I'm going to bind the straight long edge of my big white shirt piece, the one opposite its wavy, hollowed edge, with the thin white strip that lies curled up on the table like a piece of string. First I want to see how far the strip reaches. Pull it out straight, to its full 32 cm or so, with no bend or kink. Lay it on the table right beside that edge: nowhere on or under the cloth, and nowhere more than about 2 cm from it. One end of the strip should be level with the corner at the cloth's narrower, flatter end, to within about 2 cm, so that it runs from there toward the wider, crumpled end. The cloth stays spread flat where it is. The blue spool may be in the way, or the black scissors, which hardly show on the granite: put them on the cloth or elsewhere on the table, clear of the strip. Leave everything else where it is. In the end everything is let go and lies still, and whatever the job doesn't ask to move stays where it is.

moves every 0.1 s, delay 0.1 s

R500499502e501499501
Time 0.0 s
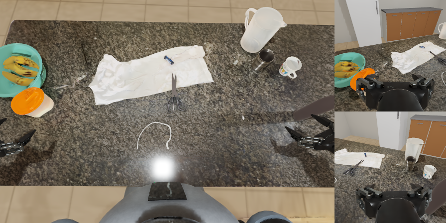C573 R609661295466560573591501541104e609629154 L385656287528557578594501466103e395629146

R501496507e505497504
R502493514502500500500e511494508
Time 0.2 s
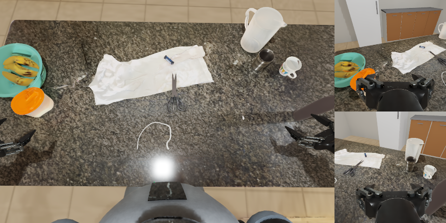C573 R609661296466559573591501541104e609629154 L385656287528557578594501466103e395629146

R503490522503501499500e515491511
R503488528503501499500e520488516
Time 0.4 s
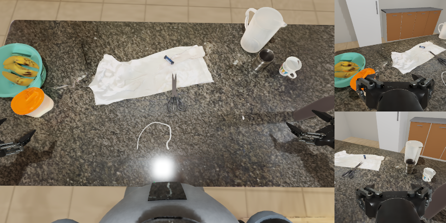C573 R609658299467558574591500541104e612627156 L385656287528557578594501466103e395629146

R501485534504501500500e524486522
R500483540504501500500e527484527
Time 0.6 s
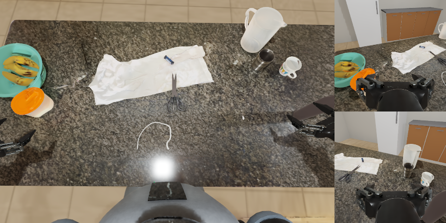C573 R609655306467556576592499540104e617625160 L385656287528557578594501466103e395629146

R497482546504501501500e529482533
R495481551504502502500e530480538
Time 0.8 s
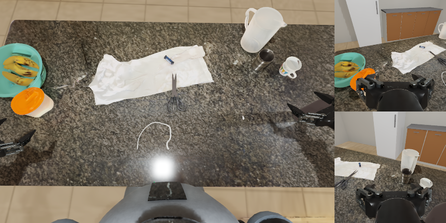C573 R609651315468553578592498539104e622621166 L385656287528557578594501466103e395629146

R492484553503503502500e529480543
R487486556502503503500e527480549
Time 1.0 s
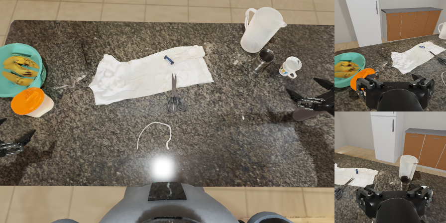C573 R607647326468550580593499537104e628617175 L385656287528557578594501466103e395629146

R481489558501504504500e525480554
R478494558500505504500e521481559
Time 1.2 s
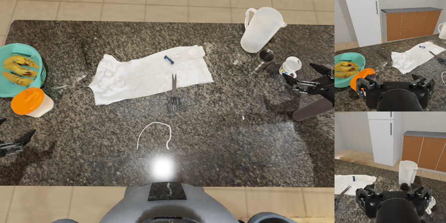C573 R604644338469548582594501535104e633613186 L385656287528557578594501466103e395629146

R471501557498505505500e517483563
R467508555496505505500e512485567
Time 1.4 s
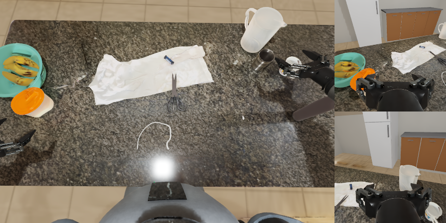C573 R598643351471547583595505531104e637609198 L385656287528557578594501466103e395629146

R462515551493506505500e506487570
R457523546491506505500e500491571
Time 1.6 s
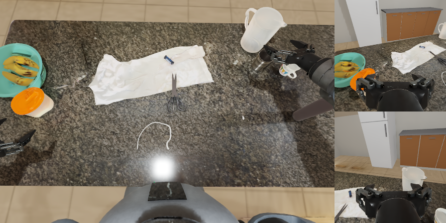C573 R591645362473549583596510526104e639606213 L385656287528557578594501466103e395629146

R451530539490506505500e493494572
R448538530487507504500e487497570
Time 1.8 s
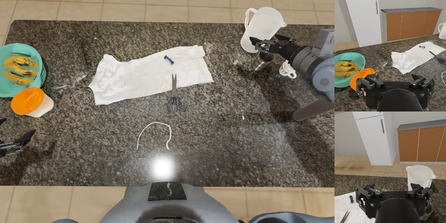C573 R581650371474554580597515521104e638605228 L385656287528557578594501466103e395629146

R444544520485506502500e481500569
R441547511484505501500e476503566
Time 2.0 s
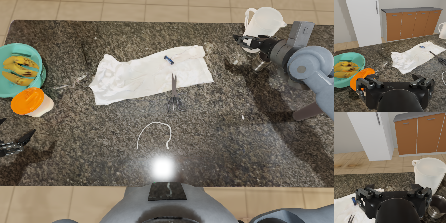C573 R569658376477561576597520513104e635604242 L385656287528557578594501466103e395629146

R440550501483504499500e471506562
R440551490482504498500e467509558
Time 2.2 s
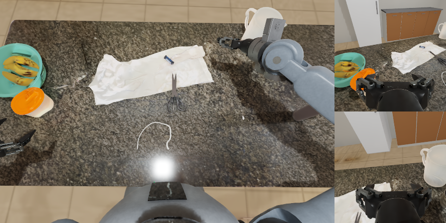C573 R557668377480570568598521507104e630605256 L385656287528557578594501466103e395629146

R441550480481503497500e465510553
R444546473482502496500e463512547
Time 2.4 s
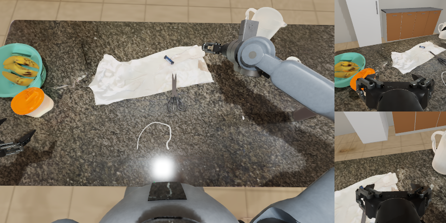C573 R544679373483580558598520501104e622607268 L385656287528557578594501466103e395629146

R448542467482501495500e462513541
R451538461482500495500e462513536
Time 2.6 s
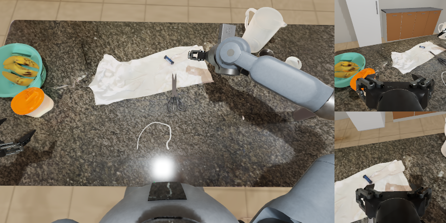C573 R533689367487587547599516498104e614609277 L385656287528557578594501466103e395629146

R457532461484499494500e464512530
R463526461486498494500e466512525
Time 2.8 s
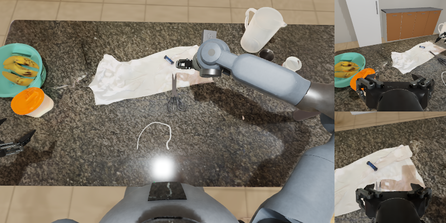C573 R523696358491593535599511496104e606612284 L385656287528557578594501466103e395629146

R468521462487498495500e470511520
R475516466489498495500e474510516
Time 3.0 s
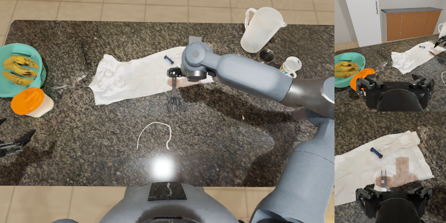C573 R516701349495597525600506497104e599614289 L385656287528557578594501466103e395629146

R481512473492498495500e478508512
R486508481494499497500e484506508
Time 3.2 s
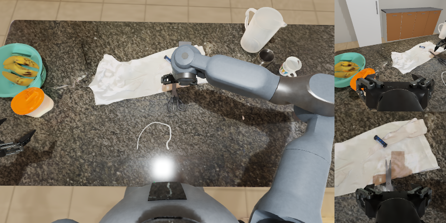C573 R511704342498598518600502498104e594616292 L385656287528557578594501466103e395629146

R492504489497500499500e491503504
R498502497e497501501
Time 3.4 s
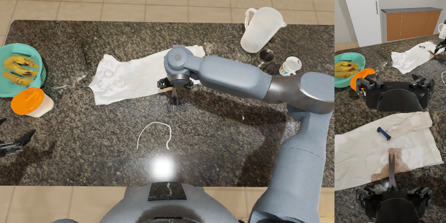C573 R509705339500599515600500499104e591617294 L385656287528557578594501466103e395629146

R500501498
R500501498
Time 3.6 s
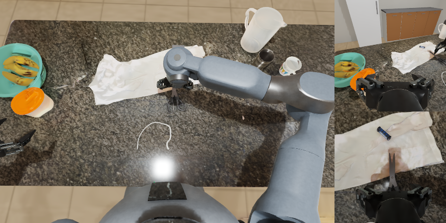C573 R509705338500599514600500499104e591617294 L385656287528557578594501466103e395629146

hold
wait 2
R500507499499500500460
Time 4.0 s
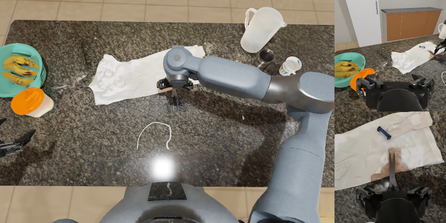C573 R509705338500599514600500499104e591617294 L385656287528557578594501466103e395629146

R501513499499500500460
R502516500500500499460e496491503
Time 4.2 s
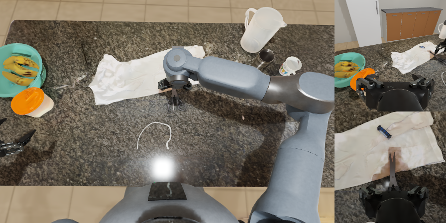C573 R508707338500599514600500499084e591617294 L385656287528557578594501466103e395629146

R501515500500500499470e496488504
R502511502501500499482
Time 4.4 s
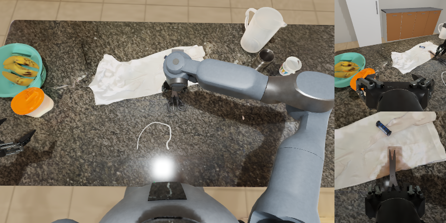C573 R508711337500599513600500499058e590616294 L385656287528557578594501466103e395629146

R502511502501500500492
R501512500
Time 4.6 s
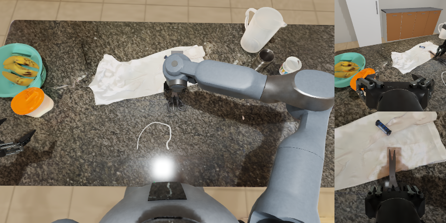C573 R509713337500599514600500499046e590615295 L385656287528557578594501466103e395629146

R502507500499500500460e498496501
R501502501500500500460e498494502
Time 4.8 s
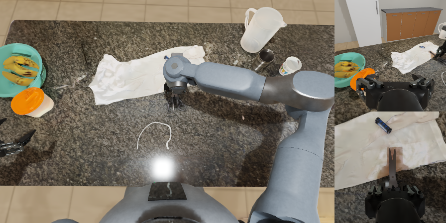C573 R509715337500599514600500499040e589616295 L385656287528557578594501466103e395629146

R500499504501500500466
R500500502500500500477
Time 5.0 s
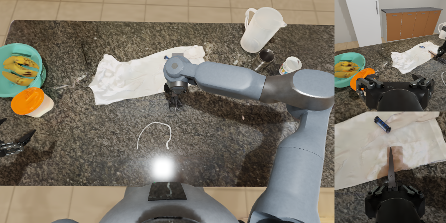C573 R509715337500599514600500499024e589615295 L385656287528557578594501466103e395629146

R499499501500500500477
R500499501500500500477
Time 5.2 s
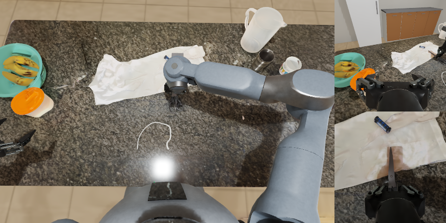C573 R509715337500599514600500499024e589615295 L385656287528557578594501466103e395629146

R500493501
R500487501
R500484502
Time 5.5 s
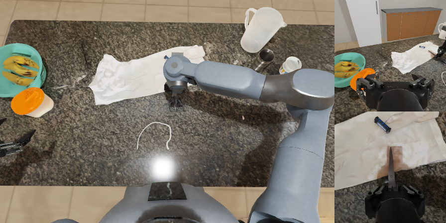C573 R509714337501599513600500499024e589614295 L385656287528557578594501466103e395629146

R500484501
R500484500
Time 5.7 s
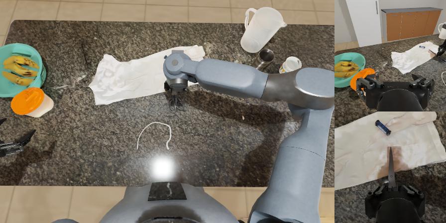C573 R509711338500599513600500499024e590613295 L385656287528557578594501466103e395629146

R499484500
R499486501
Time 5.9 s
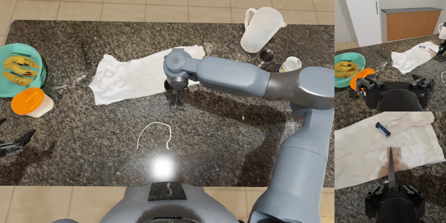C573 R509708337501599513600500499024e590611295 L385656287528557578594501466103e395629146

R500492501
R500497500
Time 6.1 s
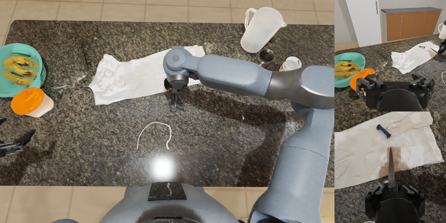C573 R509706338500599514600500499024e590610295 L385656287528557578594501466103e395629146

hold
hold
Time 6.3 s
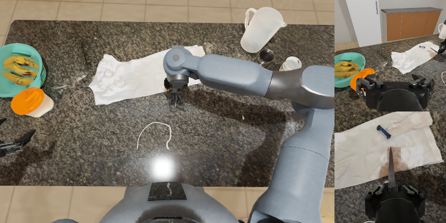C573 R509706338500599514600500499024e590610295 L385656287528557578594501466103e395629146

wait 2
R509499500501500499490e506496497
R532500499503500497490e520486490
R561502494504499495490e536473478
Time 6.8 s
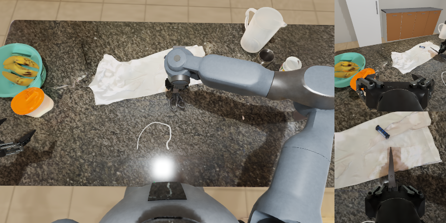C573 R512705338501599515600499499024e593608293 L385656287528557578594501466103e395629146

R581503482504499494490e548466466
R586504466502499495490e553465454
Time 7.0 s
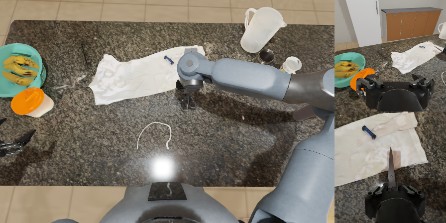C573 R527706337505598518600495499024e601603288 L385656287528557578594501466103e395629146

R576506448499499498490e552470446
R558507436497500502490e547478442
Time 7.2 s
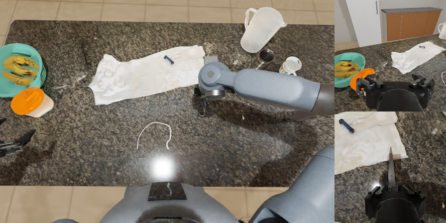C573 R545707330508598519600492499024e612596278 L385656287528557578594501466103e395629146

R535507433496500505490e538486444
R516506442496500506490e527494455
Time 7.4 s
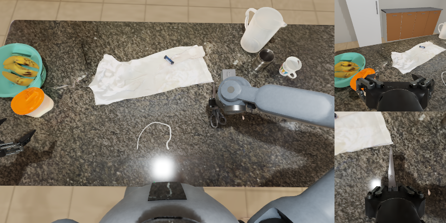C573 R556709317506598517600494499024e622592267 L385656287528557578594501466103e395629146

R503503462497500505490e516498472
R499501484e506499489
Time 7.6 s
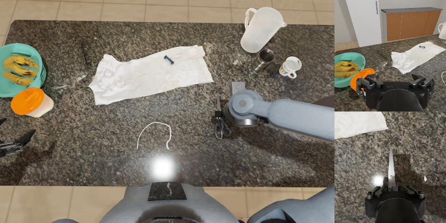C573 R559710306502599514600498499024e627591259 L385656287528557578594501466103e395629146

R499500497
hold
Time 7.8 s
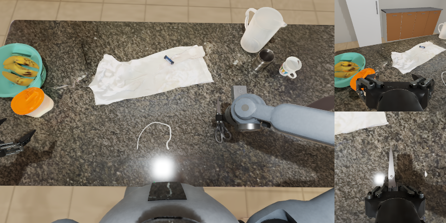C573 R559710304501599514600500499024e628591257 L385656287528557578594501466103e395629146

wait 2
R500506500
R500511500
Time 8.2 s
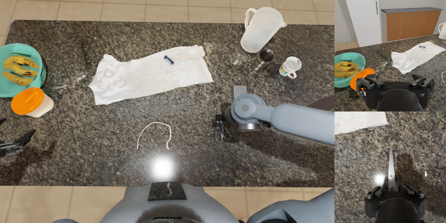C573 R559710304500599514600500499024e628591257 L385656287528557578594501466103e395629146

R501513499 Le498479496
R502512500 Le497472495
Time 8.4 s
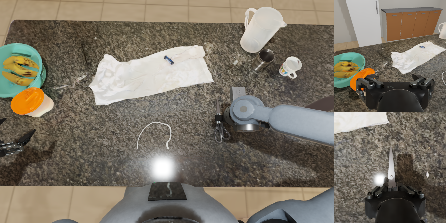C573 R558712304500599514600500499024e627591258 L385656288528556578594500466103e395628145

R502509500 L499502499
R501505500500500500514 L500499500
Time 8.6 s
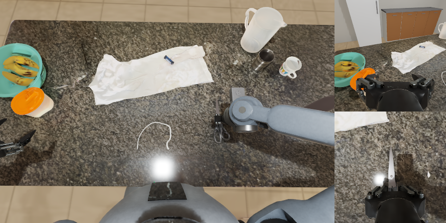C573 R558714304500599514600500499024e627592259 L385657287528557577594500466103e394624145

R501502500500500500514 Le499487498
R501501500499500500512 Le499486498
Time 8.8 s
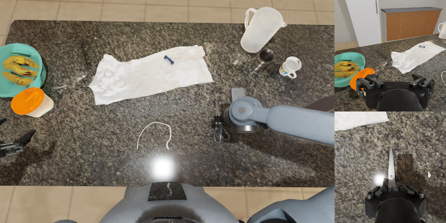C573 R558715304500599514600500499029e627592259 L385656287528557577594501466103e394623145

hold
hold
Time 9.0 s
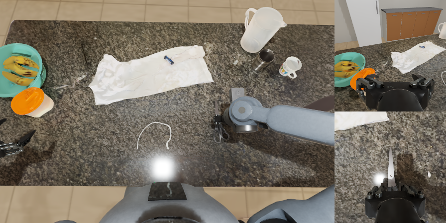C573 R559715304500599514600500499036e627592259 L385656287528557577594501466103e394622144

hold
hold
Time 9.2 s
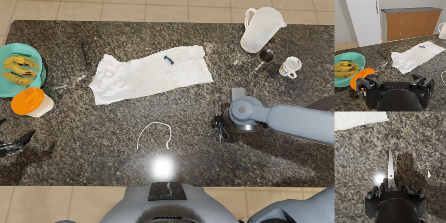C573 R559715304500599514600500499036e627592259 L385656287528557577594501466103e394621144

R500497499 L500500501500500500460
R500494499 L500500501500500500460
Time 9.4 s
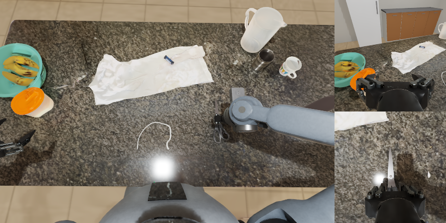C573 R559715304500599513600500499036e627592259 L385656287528557577594501466098e394621144

R500491501 L500500500500500500460e498481498
R499491501 L500500500500500500460e498475498
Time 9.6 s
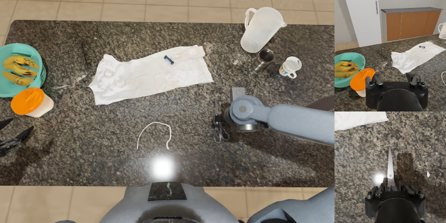C573 R559714304500599513600500499036e627592258 L385656288528556578594501466068e394619144

R499492500 L500503498499500500460
R499493500 L500500500500500500471
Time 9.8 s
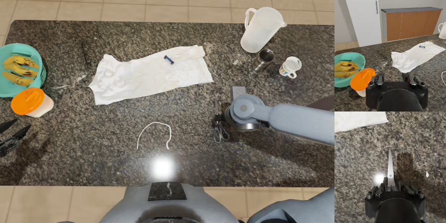C573 R559712304500599513600500499036e627591258 L385656287528557577594501466041e394616144

R500494500 L500499501500500500486
R500494500e503504495 Le498476499
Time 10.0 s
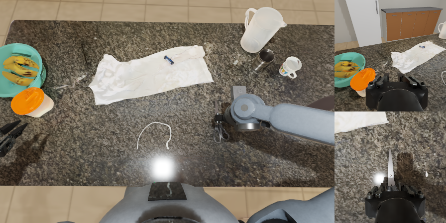C573 R559711304500599513600500499036e628591257 L385656287528557577594501466022e393615144

R499494500e503504495 Le498474499
R498496499 L499503498
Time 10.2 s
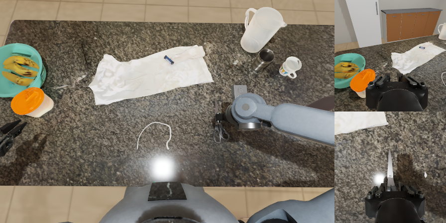C573 R559710304500599514600500499036e628591256 L385656288528557577594501466020e393612144

R499496499500500500483
R500495499500500500483
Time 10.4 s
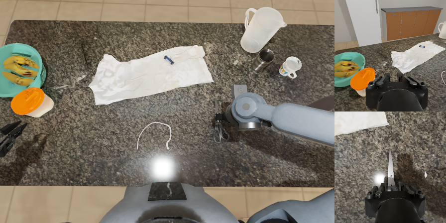C573 R559709304500599513600500499034e629592256 L385657287528557577594501466020e393611144

R500493500501500500488 Le499482500
R500493500 Le499482500
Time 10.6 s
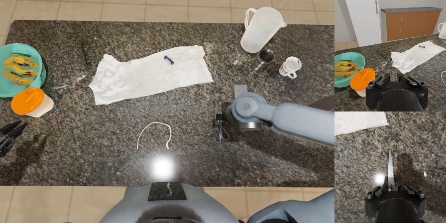C573 R559708304500599513600500499022e629592255 L385656287528557577594501466020e393610144

R499494500
R499494500
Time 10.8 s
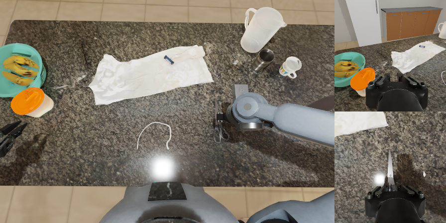C573 R559707304500599514600500499021e629591255 L385657287528557577594501466020e393607144

R499496500
R499497500
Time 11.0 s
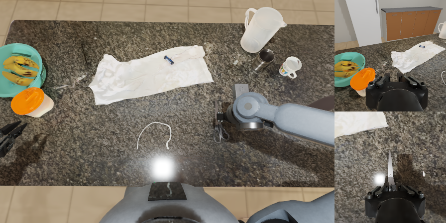C573 R559707304500599514600500499021e629591254 L385657287528557577594501466020e393607144

hold
hold
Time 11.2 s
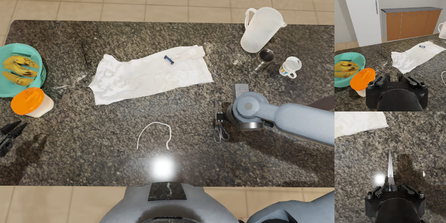C573 R559706304500599514600500499021e629591254 L385657287528557577594501466020e393606144

hold
hold
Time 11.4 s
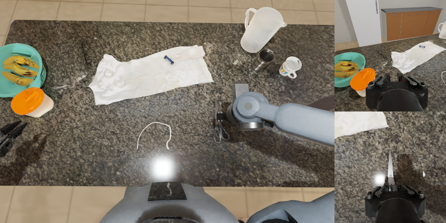C573 R559706304500599514600500499021e629591254 L385657287528557577594501466020e393606144

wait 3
R496501500500499499500e497500506
R484502500500496497500e489501522
R464505497500492496500e477505542
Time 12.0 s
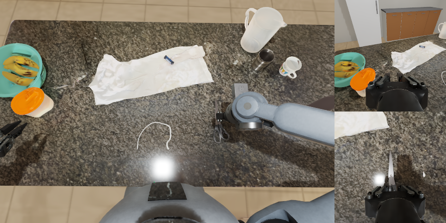C573 R557706304502599515600498500021e628591257 L385657287528557577594501466020e393606144

R443508490501489496500e465512557
R426511477500487498500e454524563
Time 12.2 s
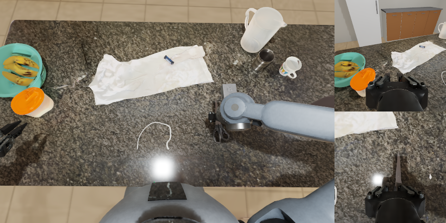C573 R549707304504599516600495506021e622593266 L385657287528557577594501466020e393606144

R413511462497487502500e447535561
R411508451496488505500e443543553
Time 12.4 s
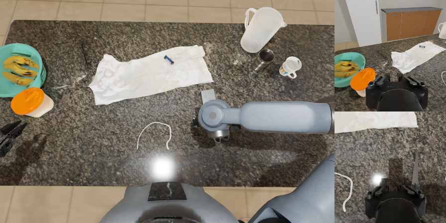C573 R533708299504599516599494515021e612598279 L385657287528557577594501466020e393606144

R418504446495490506500e446545541
R435500449494493506500e454541528
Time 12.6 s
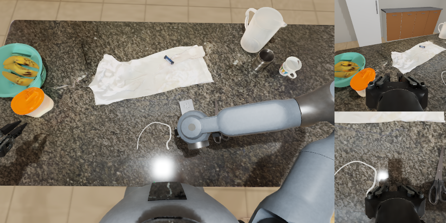C573 R515709289499599514597498523021e601606288 L385657287528557577594501466020e393606144

R459499466496496504500e471527514
R484500485498498502500e488512505
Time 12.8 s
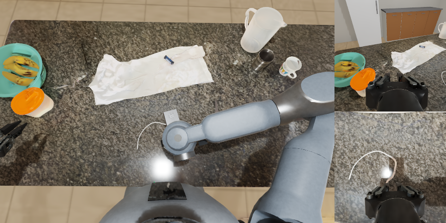C573 R504709280495599510596502527021e593613293 L385657287528557577594501466020e393606144

R496501496
R499501499
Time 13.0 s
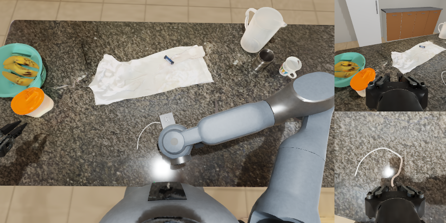C573 R501709277494599509596503528021e590615294 L385657287528557577594501466020e393606144

R499500499
R499500499
R500501499 L503499503501500499500e499501501
L509497512502501498500e493502506
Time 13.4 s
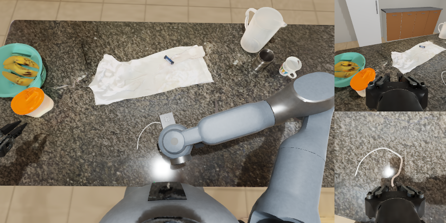C573 R501709277494599509596503528021e591615294 L385656288528557578594501466020e392606144

L518495523504502496500e486503513
L528491533506503494500e480505519
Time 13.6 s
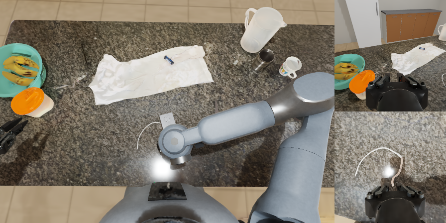C573 R501709277494599509596504528021e591615294 L387655291529555579594500466020e390606146

L537490540506503492500e475505526
L545488545506503490500e470506533
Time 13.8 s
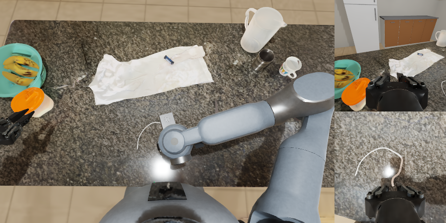C573 R501709277494599509596504528021e591615294 L392653299533549581593497464020e386607150

L553488547505504488500e468506540
L560489547504503486500e467505548
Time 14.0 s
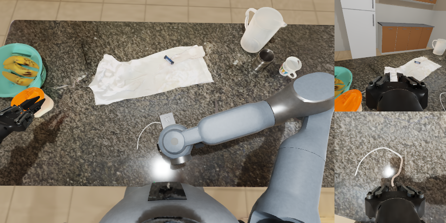C573 R501709277494599509596504528021e591615294 L401651309538543582592491462020e379608158

L565492544501502485500e468504554
L570498539497502486500e471502560
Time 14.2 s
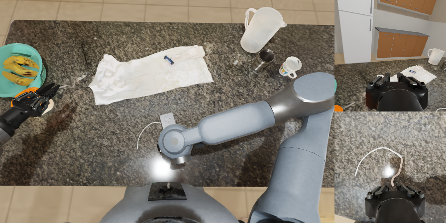C573 R501709277494599509596504528021e591615294 L413648320543536583590482461020e372609168

L573505533494502486500e474501567
L577514524490502487500e480498571
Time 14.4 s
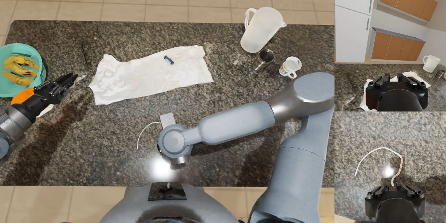C573 R501709277494599509596504528021e591615294 L428648328547534582588471462020e366609181

L576524514485501490500e486496574
L576534501482501494500e493493576
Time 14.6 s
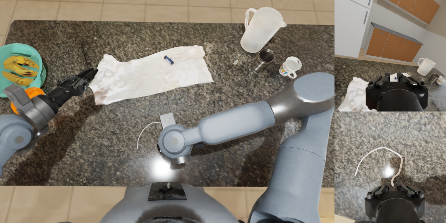C573 R501709277494599509596504528021e591615294 L443652334550536579584459465020e362608197

L572545487479502498500e500491575
L566552473477502502500e507488574
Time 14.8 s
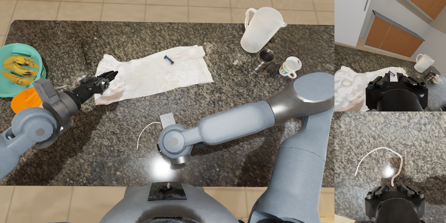C573 R501709277494599509596504528021e591615294 L458660334552545573583451472020e360607213

L553555463476502507500e513485572
L543558450476503511500e519485568
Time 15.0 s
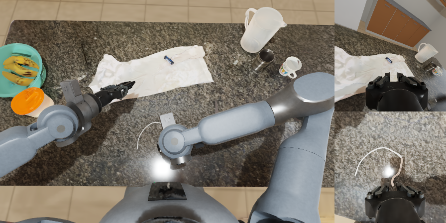C573 R501709277494599509596504528021e591615294 L470672328551559563584449481020e362604229

L528557443477503515500e524484562
L514552437478503517500e527483556
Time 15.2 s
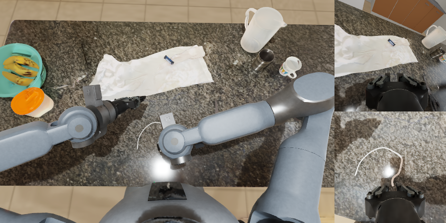C573 R501709277494599509596504528021e591615294 L478685317545574550588454489020e366601243

L500545437480503519500e529483549
L489537439483504520500e529484542
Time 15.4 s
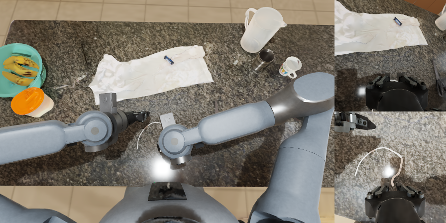C573 R501709277494599509596504528021e591615294 L480696304535586536593464494020e372598254

L482528446486504519500e528485535
L478521453488503517500e525487528
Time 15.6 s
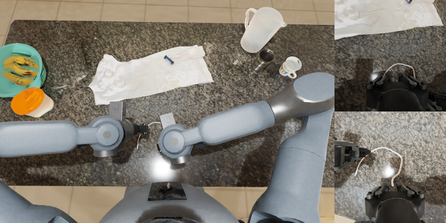C573 R501709277494599509596504528021e591615294 L477703292523594524597477496020e378595263

L479514464491503515500e521489521
L482508474494502511500e516492515
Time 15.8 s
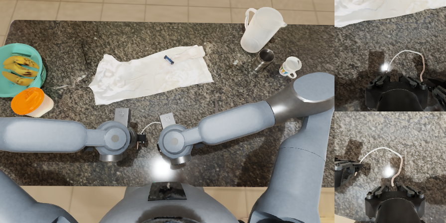C573 R501709277494599509596504528021e591615294 L473707282512598515599489496020e383593269

L489503486497501506500e508494507
L495501494e503497502
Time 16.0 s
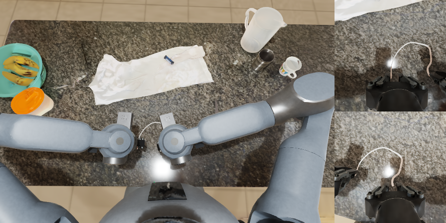C573 R501709277494599509596504528021e591615294 L470708278505599511600495495020e386591272

L499500499
hold
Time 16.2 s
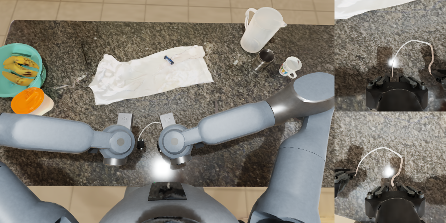C573 R501709277494599509596504528021e591615294 L469709277504599511600496495020e386591272

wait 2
R500504500 L499503500
R500507500 L499507500
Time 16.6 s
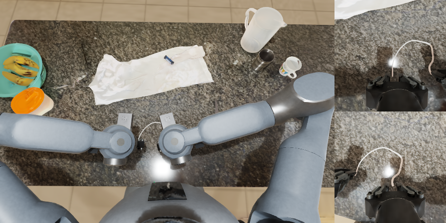C573 R501710277494599509596504528021e591615294 L469709277504599511600497495020e386591272

R500508500e491485506 L500508499
R499507501500501500500e489481507 L500508499e494519498
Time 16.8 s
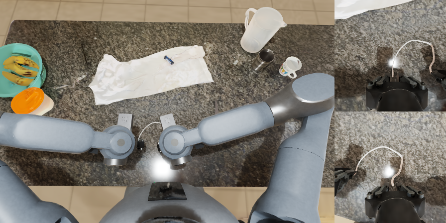C573 R501711276493599508596504528021e590615294 L469710277504599511600497494020e386592273

R501505505 L500507499500501500500e492521496
R501506503 L500507498
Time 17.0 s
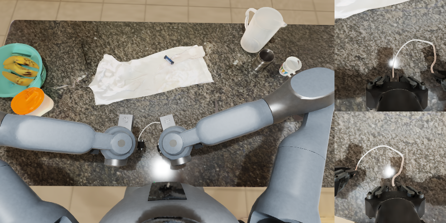C573 R501713276493599508596504528021e588612295 L469712277504599511600497494020e386595273

R500505502501501499500 L500506500
R500505501e493494503 L500505500
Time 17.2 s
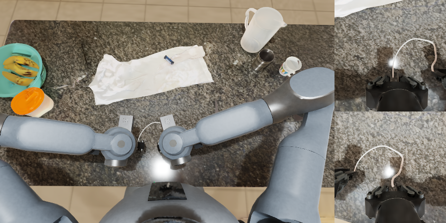C573 R501714277494599509596504527021e588611296 L469713277504599511600497493020e385597272

R500505501e495493503 L500506500e496513497
R500504504 L500506500e495515497
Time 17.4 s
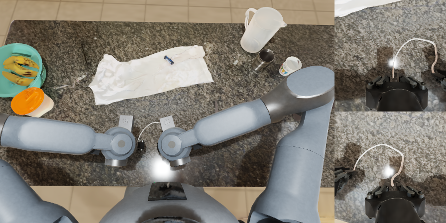C573 R501715276494599509596503527021e587611296 L469714277504599511600497493020e385599272

R499502503 L500504499
R499502502 L500502500
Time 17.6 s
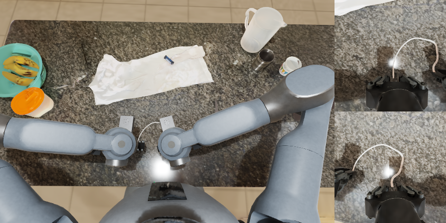C573 R501715276494599509596503527021e586611297 L469715277504599511600497493020e384601272

R500504502 L500503501
R500503501500501500495 L500503501500500500495e497508497
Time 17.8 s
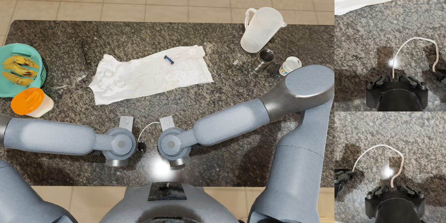C573 R501716277494599509596503527020e586611297 L469715277504599511600497493020e384602272

R500503501500501500495 L500502500499500500495e497507497
R500503501500501500495 L500502499499500500495
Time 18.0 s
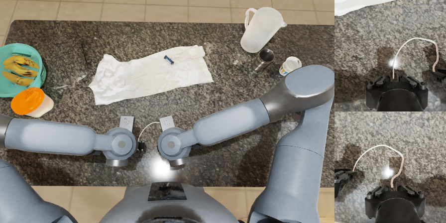C573 R501716277494599509596503527018e586611297 L469715277504599511600497493018e384603272

R500503500499500500495 L500502499500500500495
R501502500499500500495 L500501499500500499495
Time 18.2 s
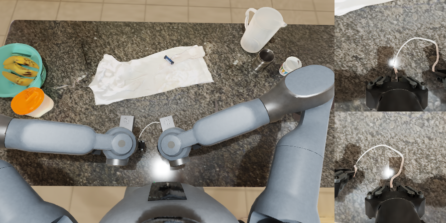C573 R501716277494599510596503527015e586611297 L469715277504599511600497493015e384603272

R500501500500501500495 L500501499499500499495
R500501500500501500495 L499501498499500500495
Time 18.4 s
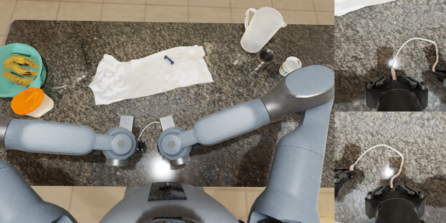C573 R501716277494599509596503527012e586611296 L469715277504599511600496493011e383603271

R500501500500500500495 L500501499500500500495
R500501500500500500495 L500501500500500500495
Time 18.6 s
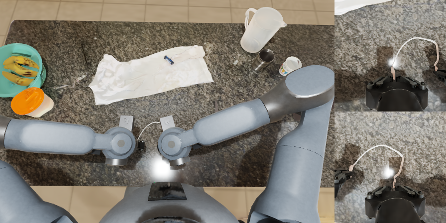C573 R501716277494599509596503527010e586611296 L469715277504599511600496493006e383603271

R500501500500500500495
R500501500500500500495
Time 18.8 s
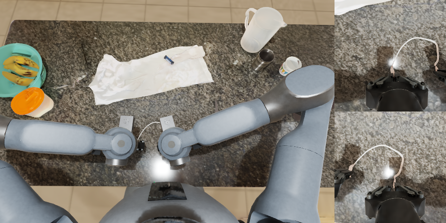C573 R501716277494599509596503527010e586611296 L469716277504599511600497493003e383603271

R500501500500500500508
hold
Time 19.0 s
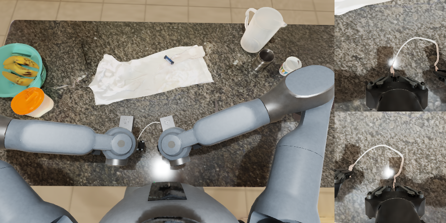C573 R501716277494599509596503527010e586611296 L469716277504599511600497493003e383603271

R500497500 L500495500500500500508
R501492500 L500491500
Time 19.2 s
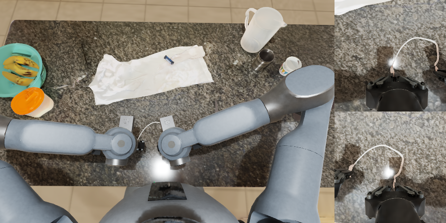C573 R501716277494599509596503527010e586611296 L469716277504599510600497493003e383603271

R500493500 L501492502
R499495502 L501496503
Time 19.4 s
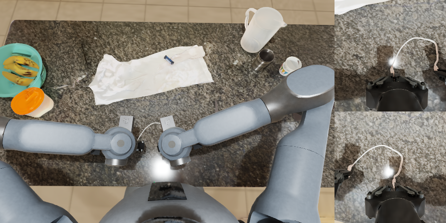C573 R501715277494599509596503527010e587610296 L469714276504599510600497493003e383603271

R500498501 L500498502
R499498502 L500498502
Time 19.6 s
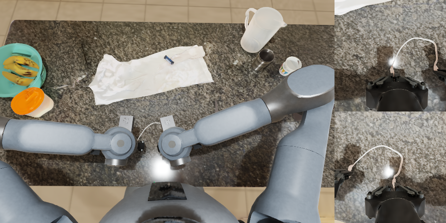C573 R501714277494599509596503527010e587610296 L469714276504599510600497493003e383602271

R499498502 L500498502
R500498502 L500498503
L500498502
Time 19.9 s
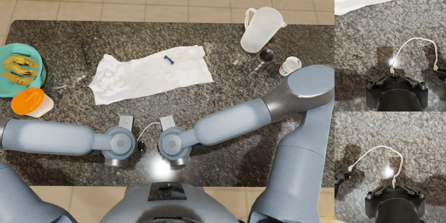C573 R501714277494599509596503527010e587610296 L469714276504599510600497493003e383602271

hold
hold
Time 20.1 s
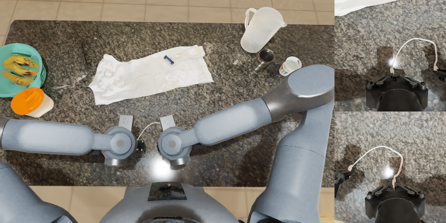C573 R501714277494599509596503527010e587610296 L469713277504599510600497493003e383602271

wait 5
R505499500500498500500 L499499501500502500500
R511498501500495500500 L498498501500505500500
R514497501500494500500 L497497501500506500500
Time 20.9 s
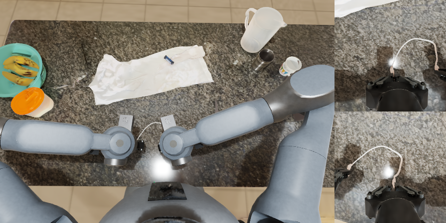C573 R503714277494599509596503529010e589609296 L469713277504599511600497491003e382602270

R515497501500494500500 L496498500500506500500
R514497501500494500500 L497498500500506500500e494503493
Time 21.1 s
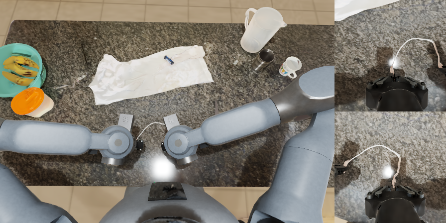C573 R506713278493599509594503533010e592607294 L468712277505599511599497486003e381601269

R514497501500494500500 L497498500499506501500e494503493
R510498500500496500500 L498499499499504500500
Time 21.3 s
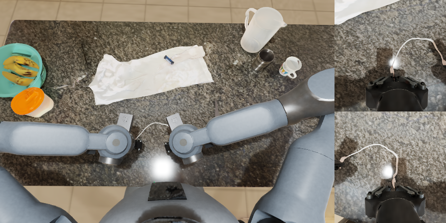C573 R509712278493599508593503538010e596605292 L467711278505599511598497482003e380601268

R510499501500496500500 L498499501500504500500
R512499502500494500500 L498499502500505500500
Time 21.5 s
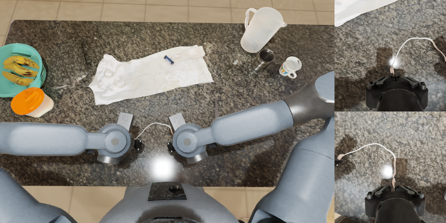C573 R511712278493599508591503541010e598604290 L467711278505599510598497479003e379601267

R514498504500494499500 L498498502500506500500
R514498504500494500500 L497498502500506500500
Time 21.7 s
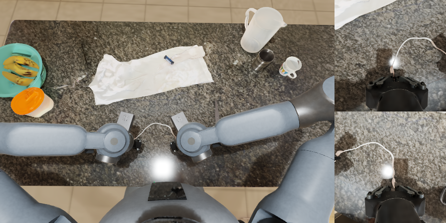C573 R513711279493599508589503545010e601603288 L467711278506599510597497474003e379601266

R513498504501495500500e518498486 L497498503500506500500
R514498502500495500500 L497499503499505501500
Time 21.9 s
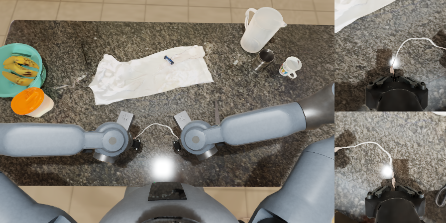C573 R516711280492599508587503549010e605602286 L466710279507599510595497470003e378600265

R508499500500496500500 L498500502499503501500
R509499504500496500500 L499500503500504500500
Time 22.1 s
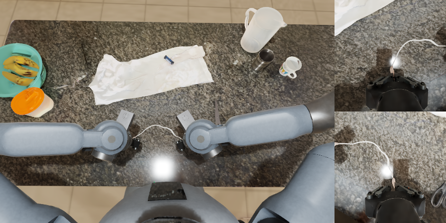C573 R518710280492599508585503552010e608601283 L466710280506599510594497467003e378599264

R511499505500494500500 L500499504500506500500
R514499508500495500500 L498499505500505500500
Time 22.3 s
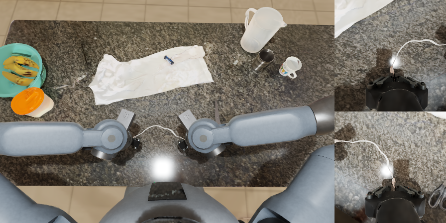C573 R520710281492599507583503555010e610601281 L466709280507599509593497463003e378599264

R513499508500495500500e508486490 L499499506500506500500
R513499509501495500500e506482491 L498500505500506501500
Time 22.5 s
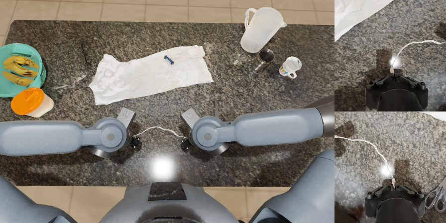C573 R523710282491599507581503559010e613599279 L466709281507599509591497459003e378598264

R515499509501494499500 L498500506500505501500
R510500505500497499500 L500500503499504500500e504488503
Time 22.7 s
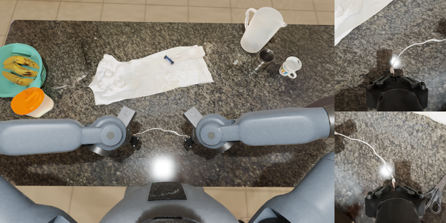C573 R525709284491599507578503563010e614596277 L465708283507599509589498455003e378598264

R508500507500497500500 L500500505500504500500e506485505
R510500509500495500500e500481496 L499500507500505501500
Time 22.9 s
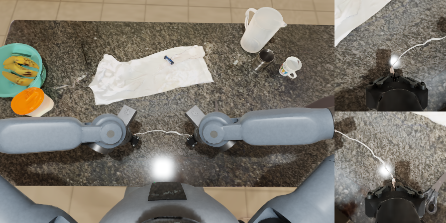C573 R527709285491599507576503565010e615594275 L466708283508599509588497453003e378596264

R512500512500495499500e498476497 L499501507500506501500
R513499514501494499500 L500501508500506500500
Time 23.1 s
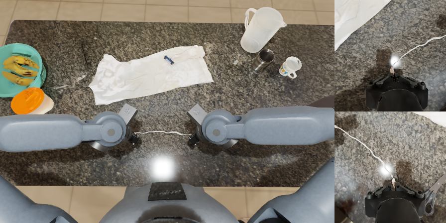C573 R529709286490599506573503568010e616592274 L466708285508599509586498449003e379594265

R512500513501494500500 L501501507500506500500e509483506
R512501511500495500500e498481496 L500500508500506500500e512478508
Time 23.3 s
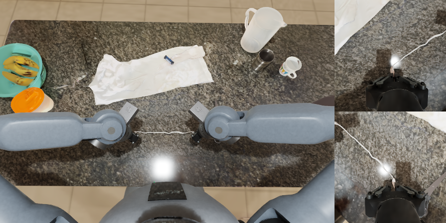C573 R531709289490599506569502572010e616589273 L466708286508599508583497445003e380593266

R508501508e491476502 L498500506500504501500
R509500511501497499500 L499501506500503501500
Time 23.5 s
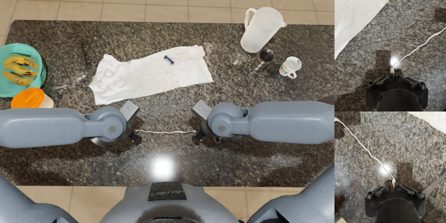C573 R533709290490599505567503574010e616586272 L466708288509599508581498442003e382589267

R509501512500495499500 L501501507500505501500e513483508
R509501514500495499500e489478503 L502501509500506501500e517478510
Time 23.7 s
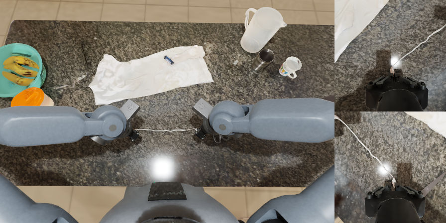C573 R534709292490599505565503576010e615582272 L466708289509599508579498439003e383587268

R510500516501494499500e488477503 L500500512500506501500
R510500515501494499500 L500501510500506501500
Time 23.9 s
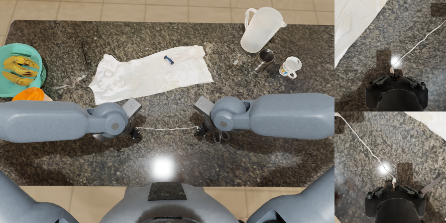C573 R535709294490599505561503579010e613579272 L467708291509599508576498436003e386583270

R510501515501494500500 L501501510500506500500e516482507
R507501510500497500500e488483503 L502501505500504500500e519476507
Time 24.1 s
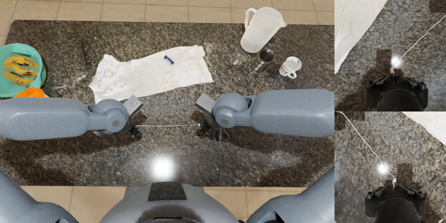C573 R537709297490599505557502582010e612576272 L467708292509599507573498432003e388581271

R507501510500498499500e482478506 L498501509501503501500
R506500514501494499500 L501501509499505501500
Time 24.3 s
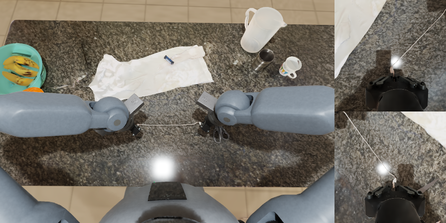C573 R538709299489599504555502583010e610573273 L468708294509599507571498430003e391577272

R507500517501494499500 L502501511499506501500e520482508
R507500516500495499500e481482506 L504501512500506500500e525478509
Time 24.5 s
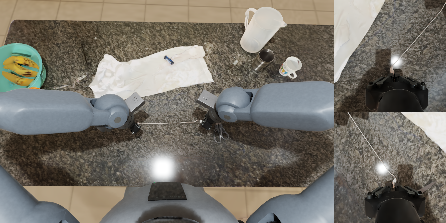C573 R539709301489599504551502586010e607570274 L468708296510599506568498427003e393575273

R507501516500494500500e475478508 L500501513501505501500
R509500518501494499500 L501501512501505501500
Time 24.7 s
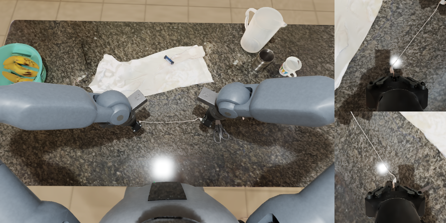C573 R539709304489599503547502588010e604567275 L469708298510599506565498424003e398572275

R507500512501497499500 L501501506500504501500e520484505
R504500512501497500500e478485506 L502501506499504500500e526479506
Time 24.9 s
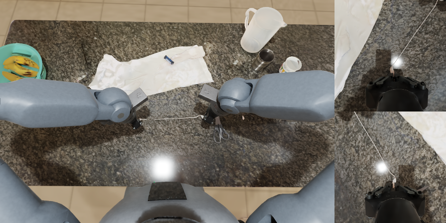C573 R541709307489599503544502590010e600564276 L470708300510599506562499422003e400570276

R504501513500495500500e471481509 L500500511500505501500
R508500518501494498500 L501501514501505501500
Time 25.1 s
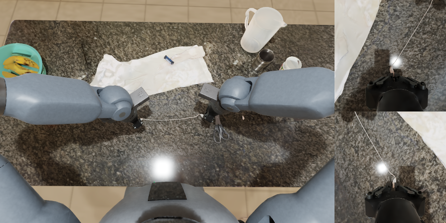C573 R540709308488599503541502591010e597562277 L470708301510599505559498419003e405566277

R507500518501494499500 L503501511500506501500e525486505
R505500516500494500500e480492506 L504502510500506500500e531482505
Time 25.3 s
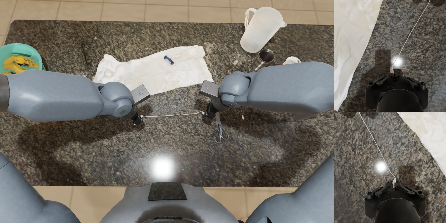C573 R542709312489599503537501593010e593560278 L471708303510599505556499417003e408565277

R506501516500494500500e477491507 L500500514501506501500
R506500512501496499500 L499501508500503501500
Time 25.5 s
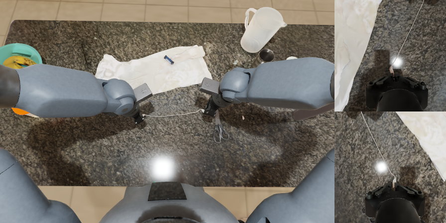C573 R542709314488599502532502595010e590558279 L472708306511599505552499414003e413562279

R506500512501497499500 L501501508500503501500e521490502
R505500513500495499500 L502501508500505501500e526489503
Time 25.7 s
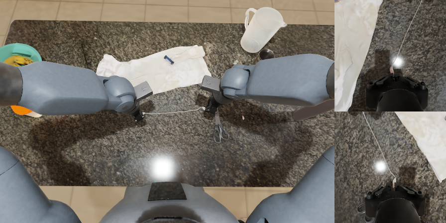C573 R543709316489599502530501596010e587557280 L472708307510599505550499413003e416561279

R506501517500494499500 L501500514501506501500
R505502516500494500500 L502501513500506500500
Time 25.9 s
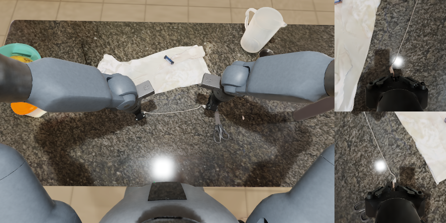C573 R544708319489599502526501597010e586558280 L473708309510599505546499411003e420559280

R506501516501494500500 L503501512500506500500
R506501515501494499500e490501506 L503502511500505501500e514499504
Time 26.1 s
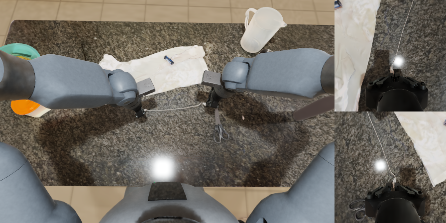C573 R544708322489599501521501598010e585558281 L474708312510599504541500409003e422559280

R504501510500496499500e491500505 L502502507500503500500e513498503
R504502510500496500500 L501501508500504500500
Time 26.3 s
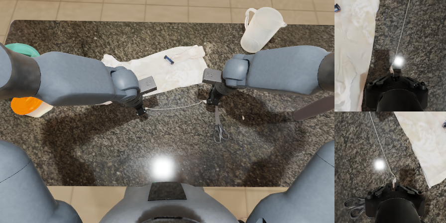C573 R545708325489599502517500599010e584558282 L475708313511599504538500408003e424559281

R505502513500495500500 L501501510500505501500
R506502515500494499500 L503501512500506501500
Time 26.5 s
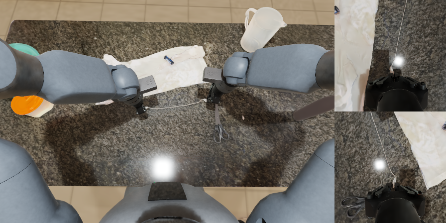C573 R545708327489599501514501599010e583558283 L475708315510599504535500406003e426558281

R506501516500494499500 L504502510500506500500
R506501515500494500500 L504502512500505500500
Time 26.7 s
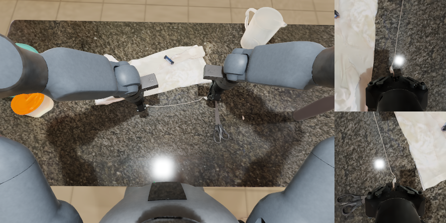C573 R546708329489599500509501600010e582559284 L476708317510599503531500405003e427559282

R506501516500494500500 L504502511500506500500
R505502510500496499500 L503502507500504500500
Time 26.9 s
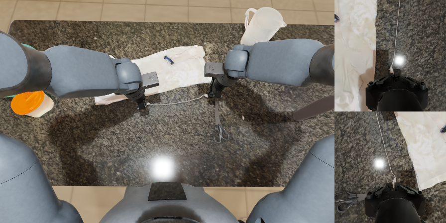C573 R547708332489599500505501600010e581560285 L476708320510599503526500404003e428559283

R504503511501496499500 L502502506e497507504
R505503512500495500500 L503503508e497509505
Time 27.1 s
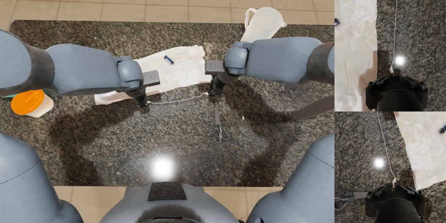C573 R547709335489599500502500600010e580561286 L477708321510599503524500403003e429560283

R506503514500494500500 L504503510
R507503515500494499500 L504503511
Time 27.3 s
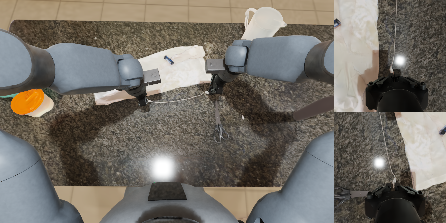C573 R548709337489599499498500600010e580562286 L478708323511599503524500403003e428562284

R506503514500494499500 L504504510
R506503515500494499500 L504503509
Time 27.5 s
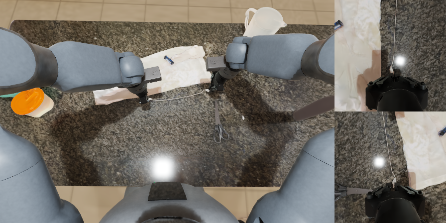C573 R549709340489599499493500600010e579563288 L478709325511599503524500403003e429562285

R505503511500496500500 L503503506
R504503510501497500500 L503503506
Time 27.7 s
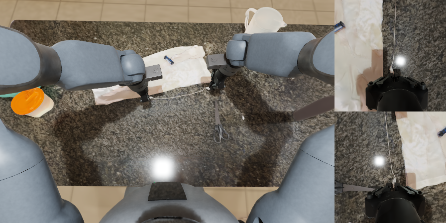C573 R549710342489599499489500599010e578565289 L479709327511599503524500403003e430563286

R504504508500496499500 L503504506
R504504508500496499500 L503504506
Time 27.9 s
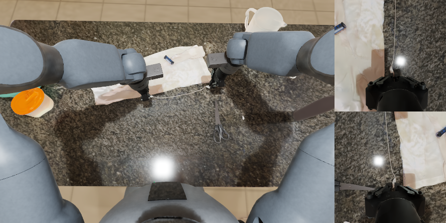C573 R550710344489599499487500599010e578566289 L479709328511599503524500403003e431564286

R504504509500496500500e504509503 L502504505e498508504
R504503508500497500500e505509503 L502503504e497508504
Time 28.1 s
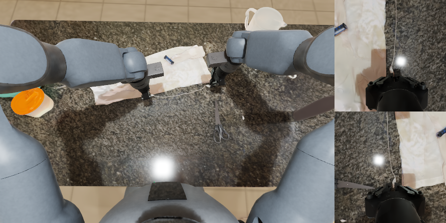C573 R550711346490599498484500599010e577567290 L480710330510599503524500403003e431565287

R502503507500498500500 L502503504
R502502506500497500500 L502503504
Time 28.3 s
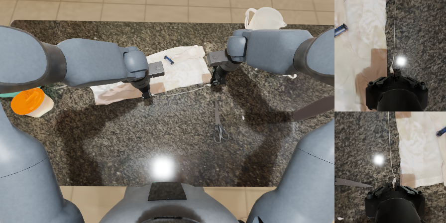C573 R551711347489599498482500598010e578568291 L480710331510599503524500403003e430566287

R502503506 L501503503
R502503505500498499500 L502503502
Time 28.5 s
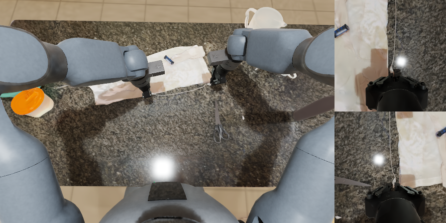C573 R551711348489599498480500598010e578569291 L481710332511599503524500403003e431567288

R501502504500497499500 L502503502
R501502505 L502503502
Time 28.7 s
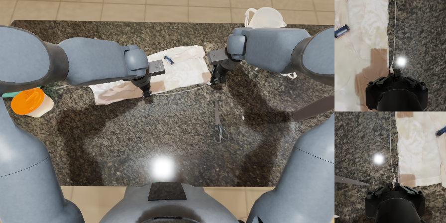C573 R552712349490599498479500598010e578570292 L481710333511599503524500403003e431567288

R502503505500498500500e504507502 L501503503
R502503505500497500500e504508502 L501503503
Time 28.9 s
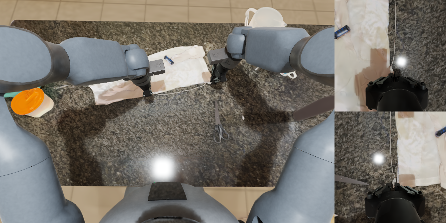C573 R552712350490599498477499597010e577570292 L481711333511599503524500403003e431568288

R502502505 L502503502
R502502504500498500500 L502503501
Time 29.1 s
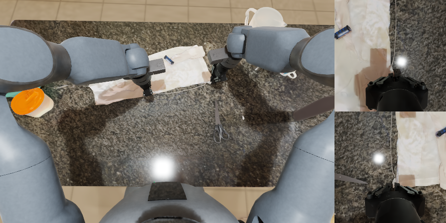C573 R552712351490599498476499597010e578572292 L481711334511599503524500403003e432568289

R502503502 L500504500
R503505501 L498505499
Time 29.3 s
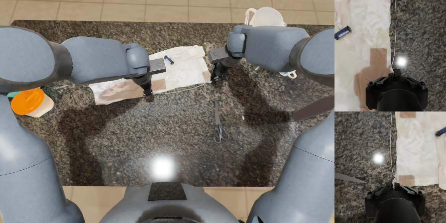C573 R552712352490599498475499597010e578572292 L482711334511599503524500403003e432568289

R503506500 L498505498
R502504500 L498504498
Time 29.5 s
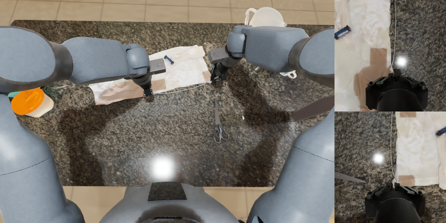C573 R553713352490599498474499597010e578573293 L482712334511599503524500403003e432569289

R502502500 L498503499e496504501
R502501500 L498503499
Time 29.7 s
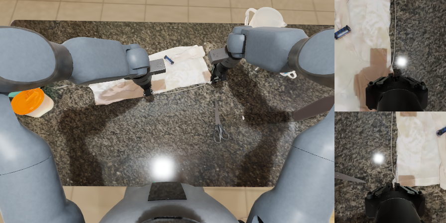C573 R553714352490599498474499597010e578573293 L481712334510599503524500403003e432569289

R502501500 L500502498
L500502499
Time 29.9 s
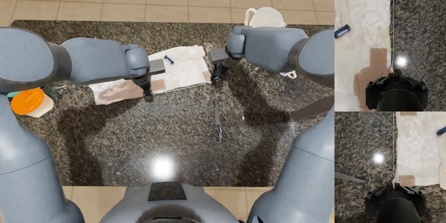C573 R553714352490599498474499597010e578573293 L481712334511599503524500403003e431570289

hold
hold
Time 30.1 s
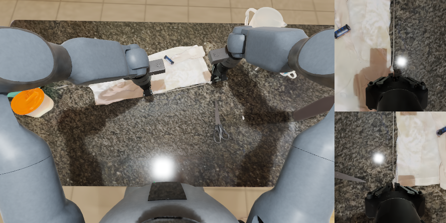C573 R553714352490599498474499597010e578573293 L481712334511599503524500403003e431570289

hold
hold
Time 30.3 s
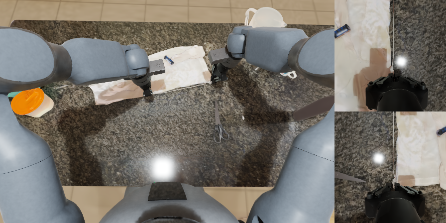C573 R553714352490599498474499597010e578573293 L481713334511599503524500403003e431570289

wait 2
R501500499 L500501499
R501501497 L500502498
R501501497500500500514 L500501498500500500514
R500500498500500500508 L500501498500500500510
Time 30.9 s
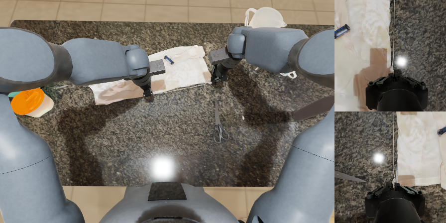C573 R553714351490599498474500597011e578573293 L481713334510599503524500403004e431570290

L500500499500500500506
R498498500
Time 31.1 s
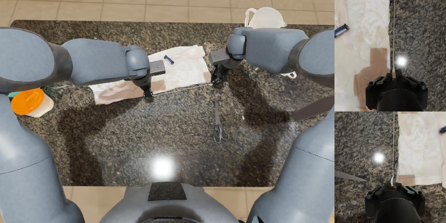C573 R554714351490599498474500597019e578573293 L481713334510599503524500403013e431570290

R498499500
hold
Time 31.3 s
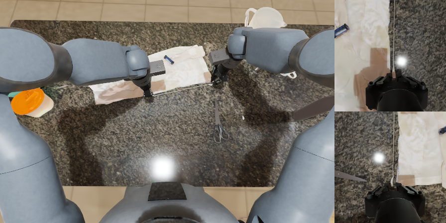C573 R554714351490599498474500597019e579573293 L481713334510599503524500403013e431570290

hold
hold
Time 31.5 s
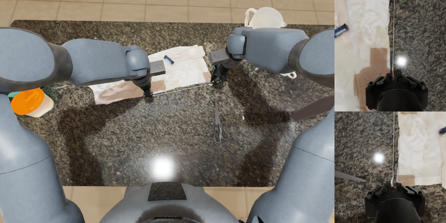C573 R553714351490599498474499597019e579573293 L481713334510599503524500403013e431570289

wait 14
R500494500 L500494500
R500488500 L500488500
R501485501 L500485501
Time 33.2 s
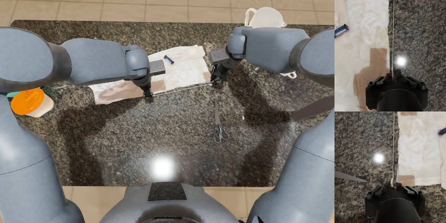C573 R553713351490599498474499597019e579572292 L481712333510599502524500403013e431569289

R501485500 L501486500
R500485499 L501486500
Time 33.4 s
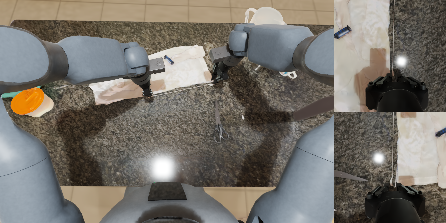C573 R553709351490599498474499597019e579570291 L481709334510599503524500403013e431567288

R501486499 L501485500
R501488499 L500487501
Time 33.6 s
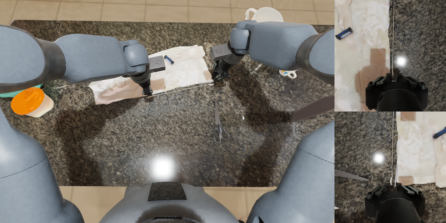C573 R553706351490599498474499597019e579568290 L481706334510599502524500403013e430565287

R501494499 L500493500
hold
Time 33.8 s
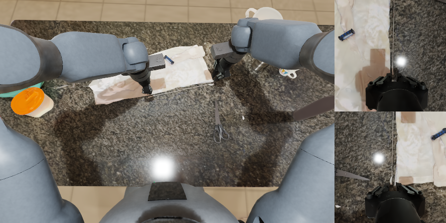C573 R553704351490599498474499597019e579567289 L481703334510599503524500403013e430564286

hold
hold
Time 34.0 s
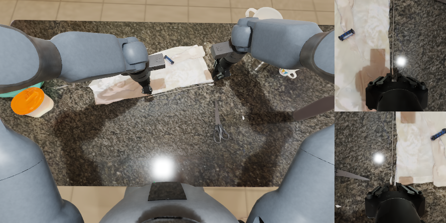C573 R553704351490599498474499597019e579567289 L481703334510599502524500403013e430563286

hold
hold
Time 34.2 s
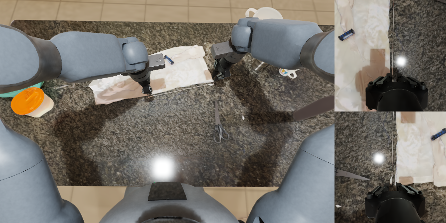C573 R553704351490599498474499597019e579567289 L481703333510599502524500403013e430563286

hold
hold
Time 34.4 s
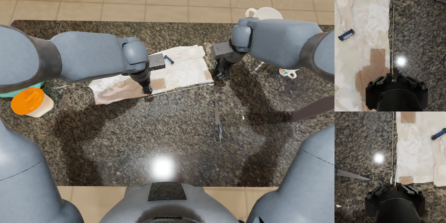C573 R553704351490599498474499597019e579567289 L481703333510599502524500403013e430563286

hold
hold
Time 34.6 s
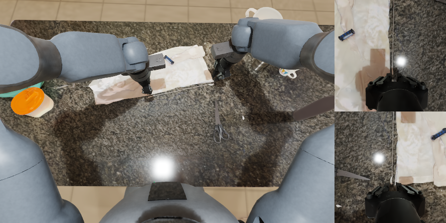C573 R553704351490599498474499597019e580567289 L481703334510599503524500403013e430563286

hold
hold
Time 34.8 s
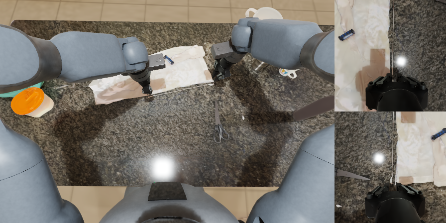C573 R553704351490599498474499597019e580567289 L481703334510599503524500403013e430563286

hold
hold
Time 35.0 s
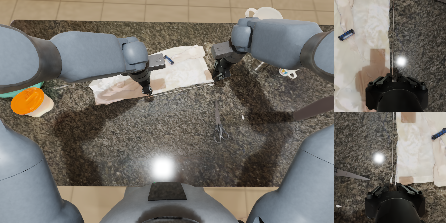C573 R553704351490599498474499597019e580567289 L481703334510599503524500403013e430563286

hold
hold
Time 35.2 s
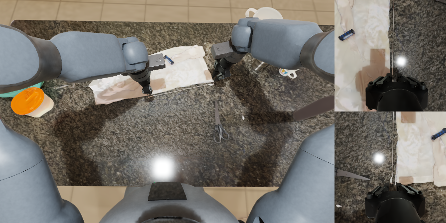C573 R553704351490599498474499597019e580567289 L481703334510599503524500403013e430563286

done
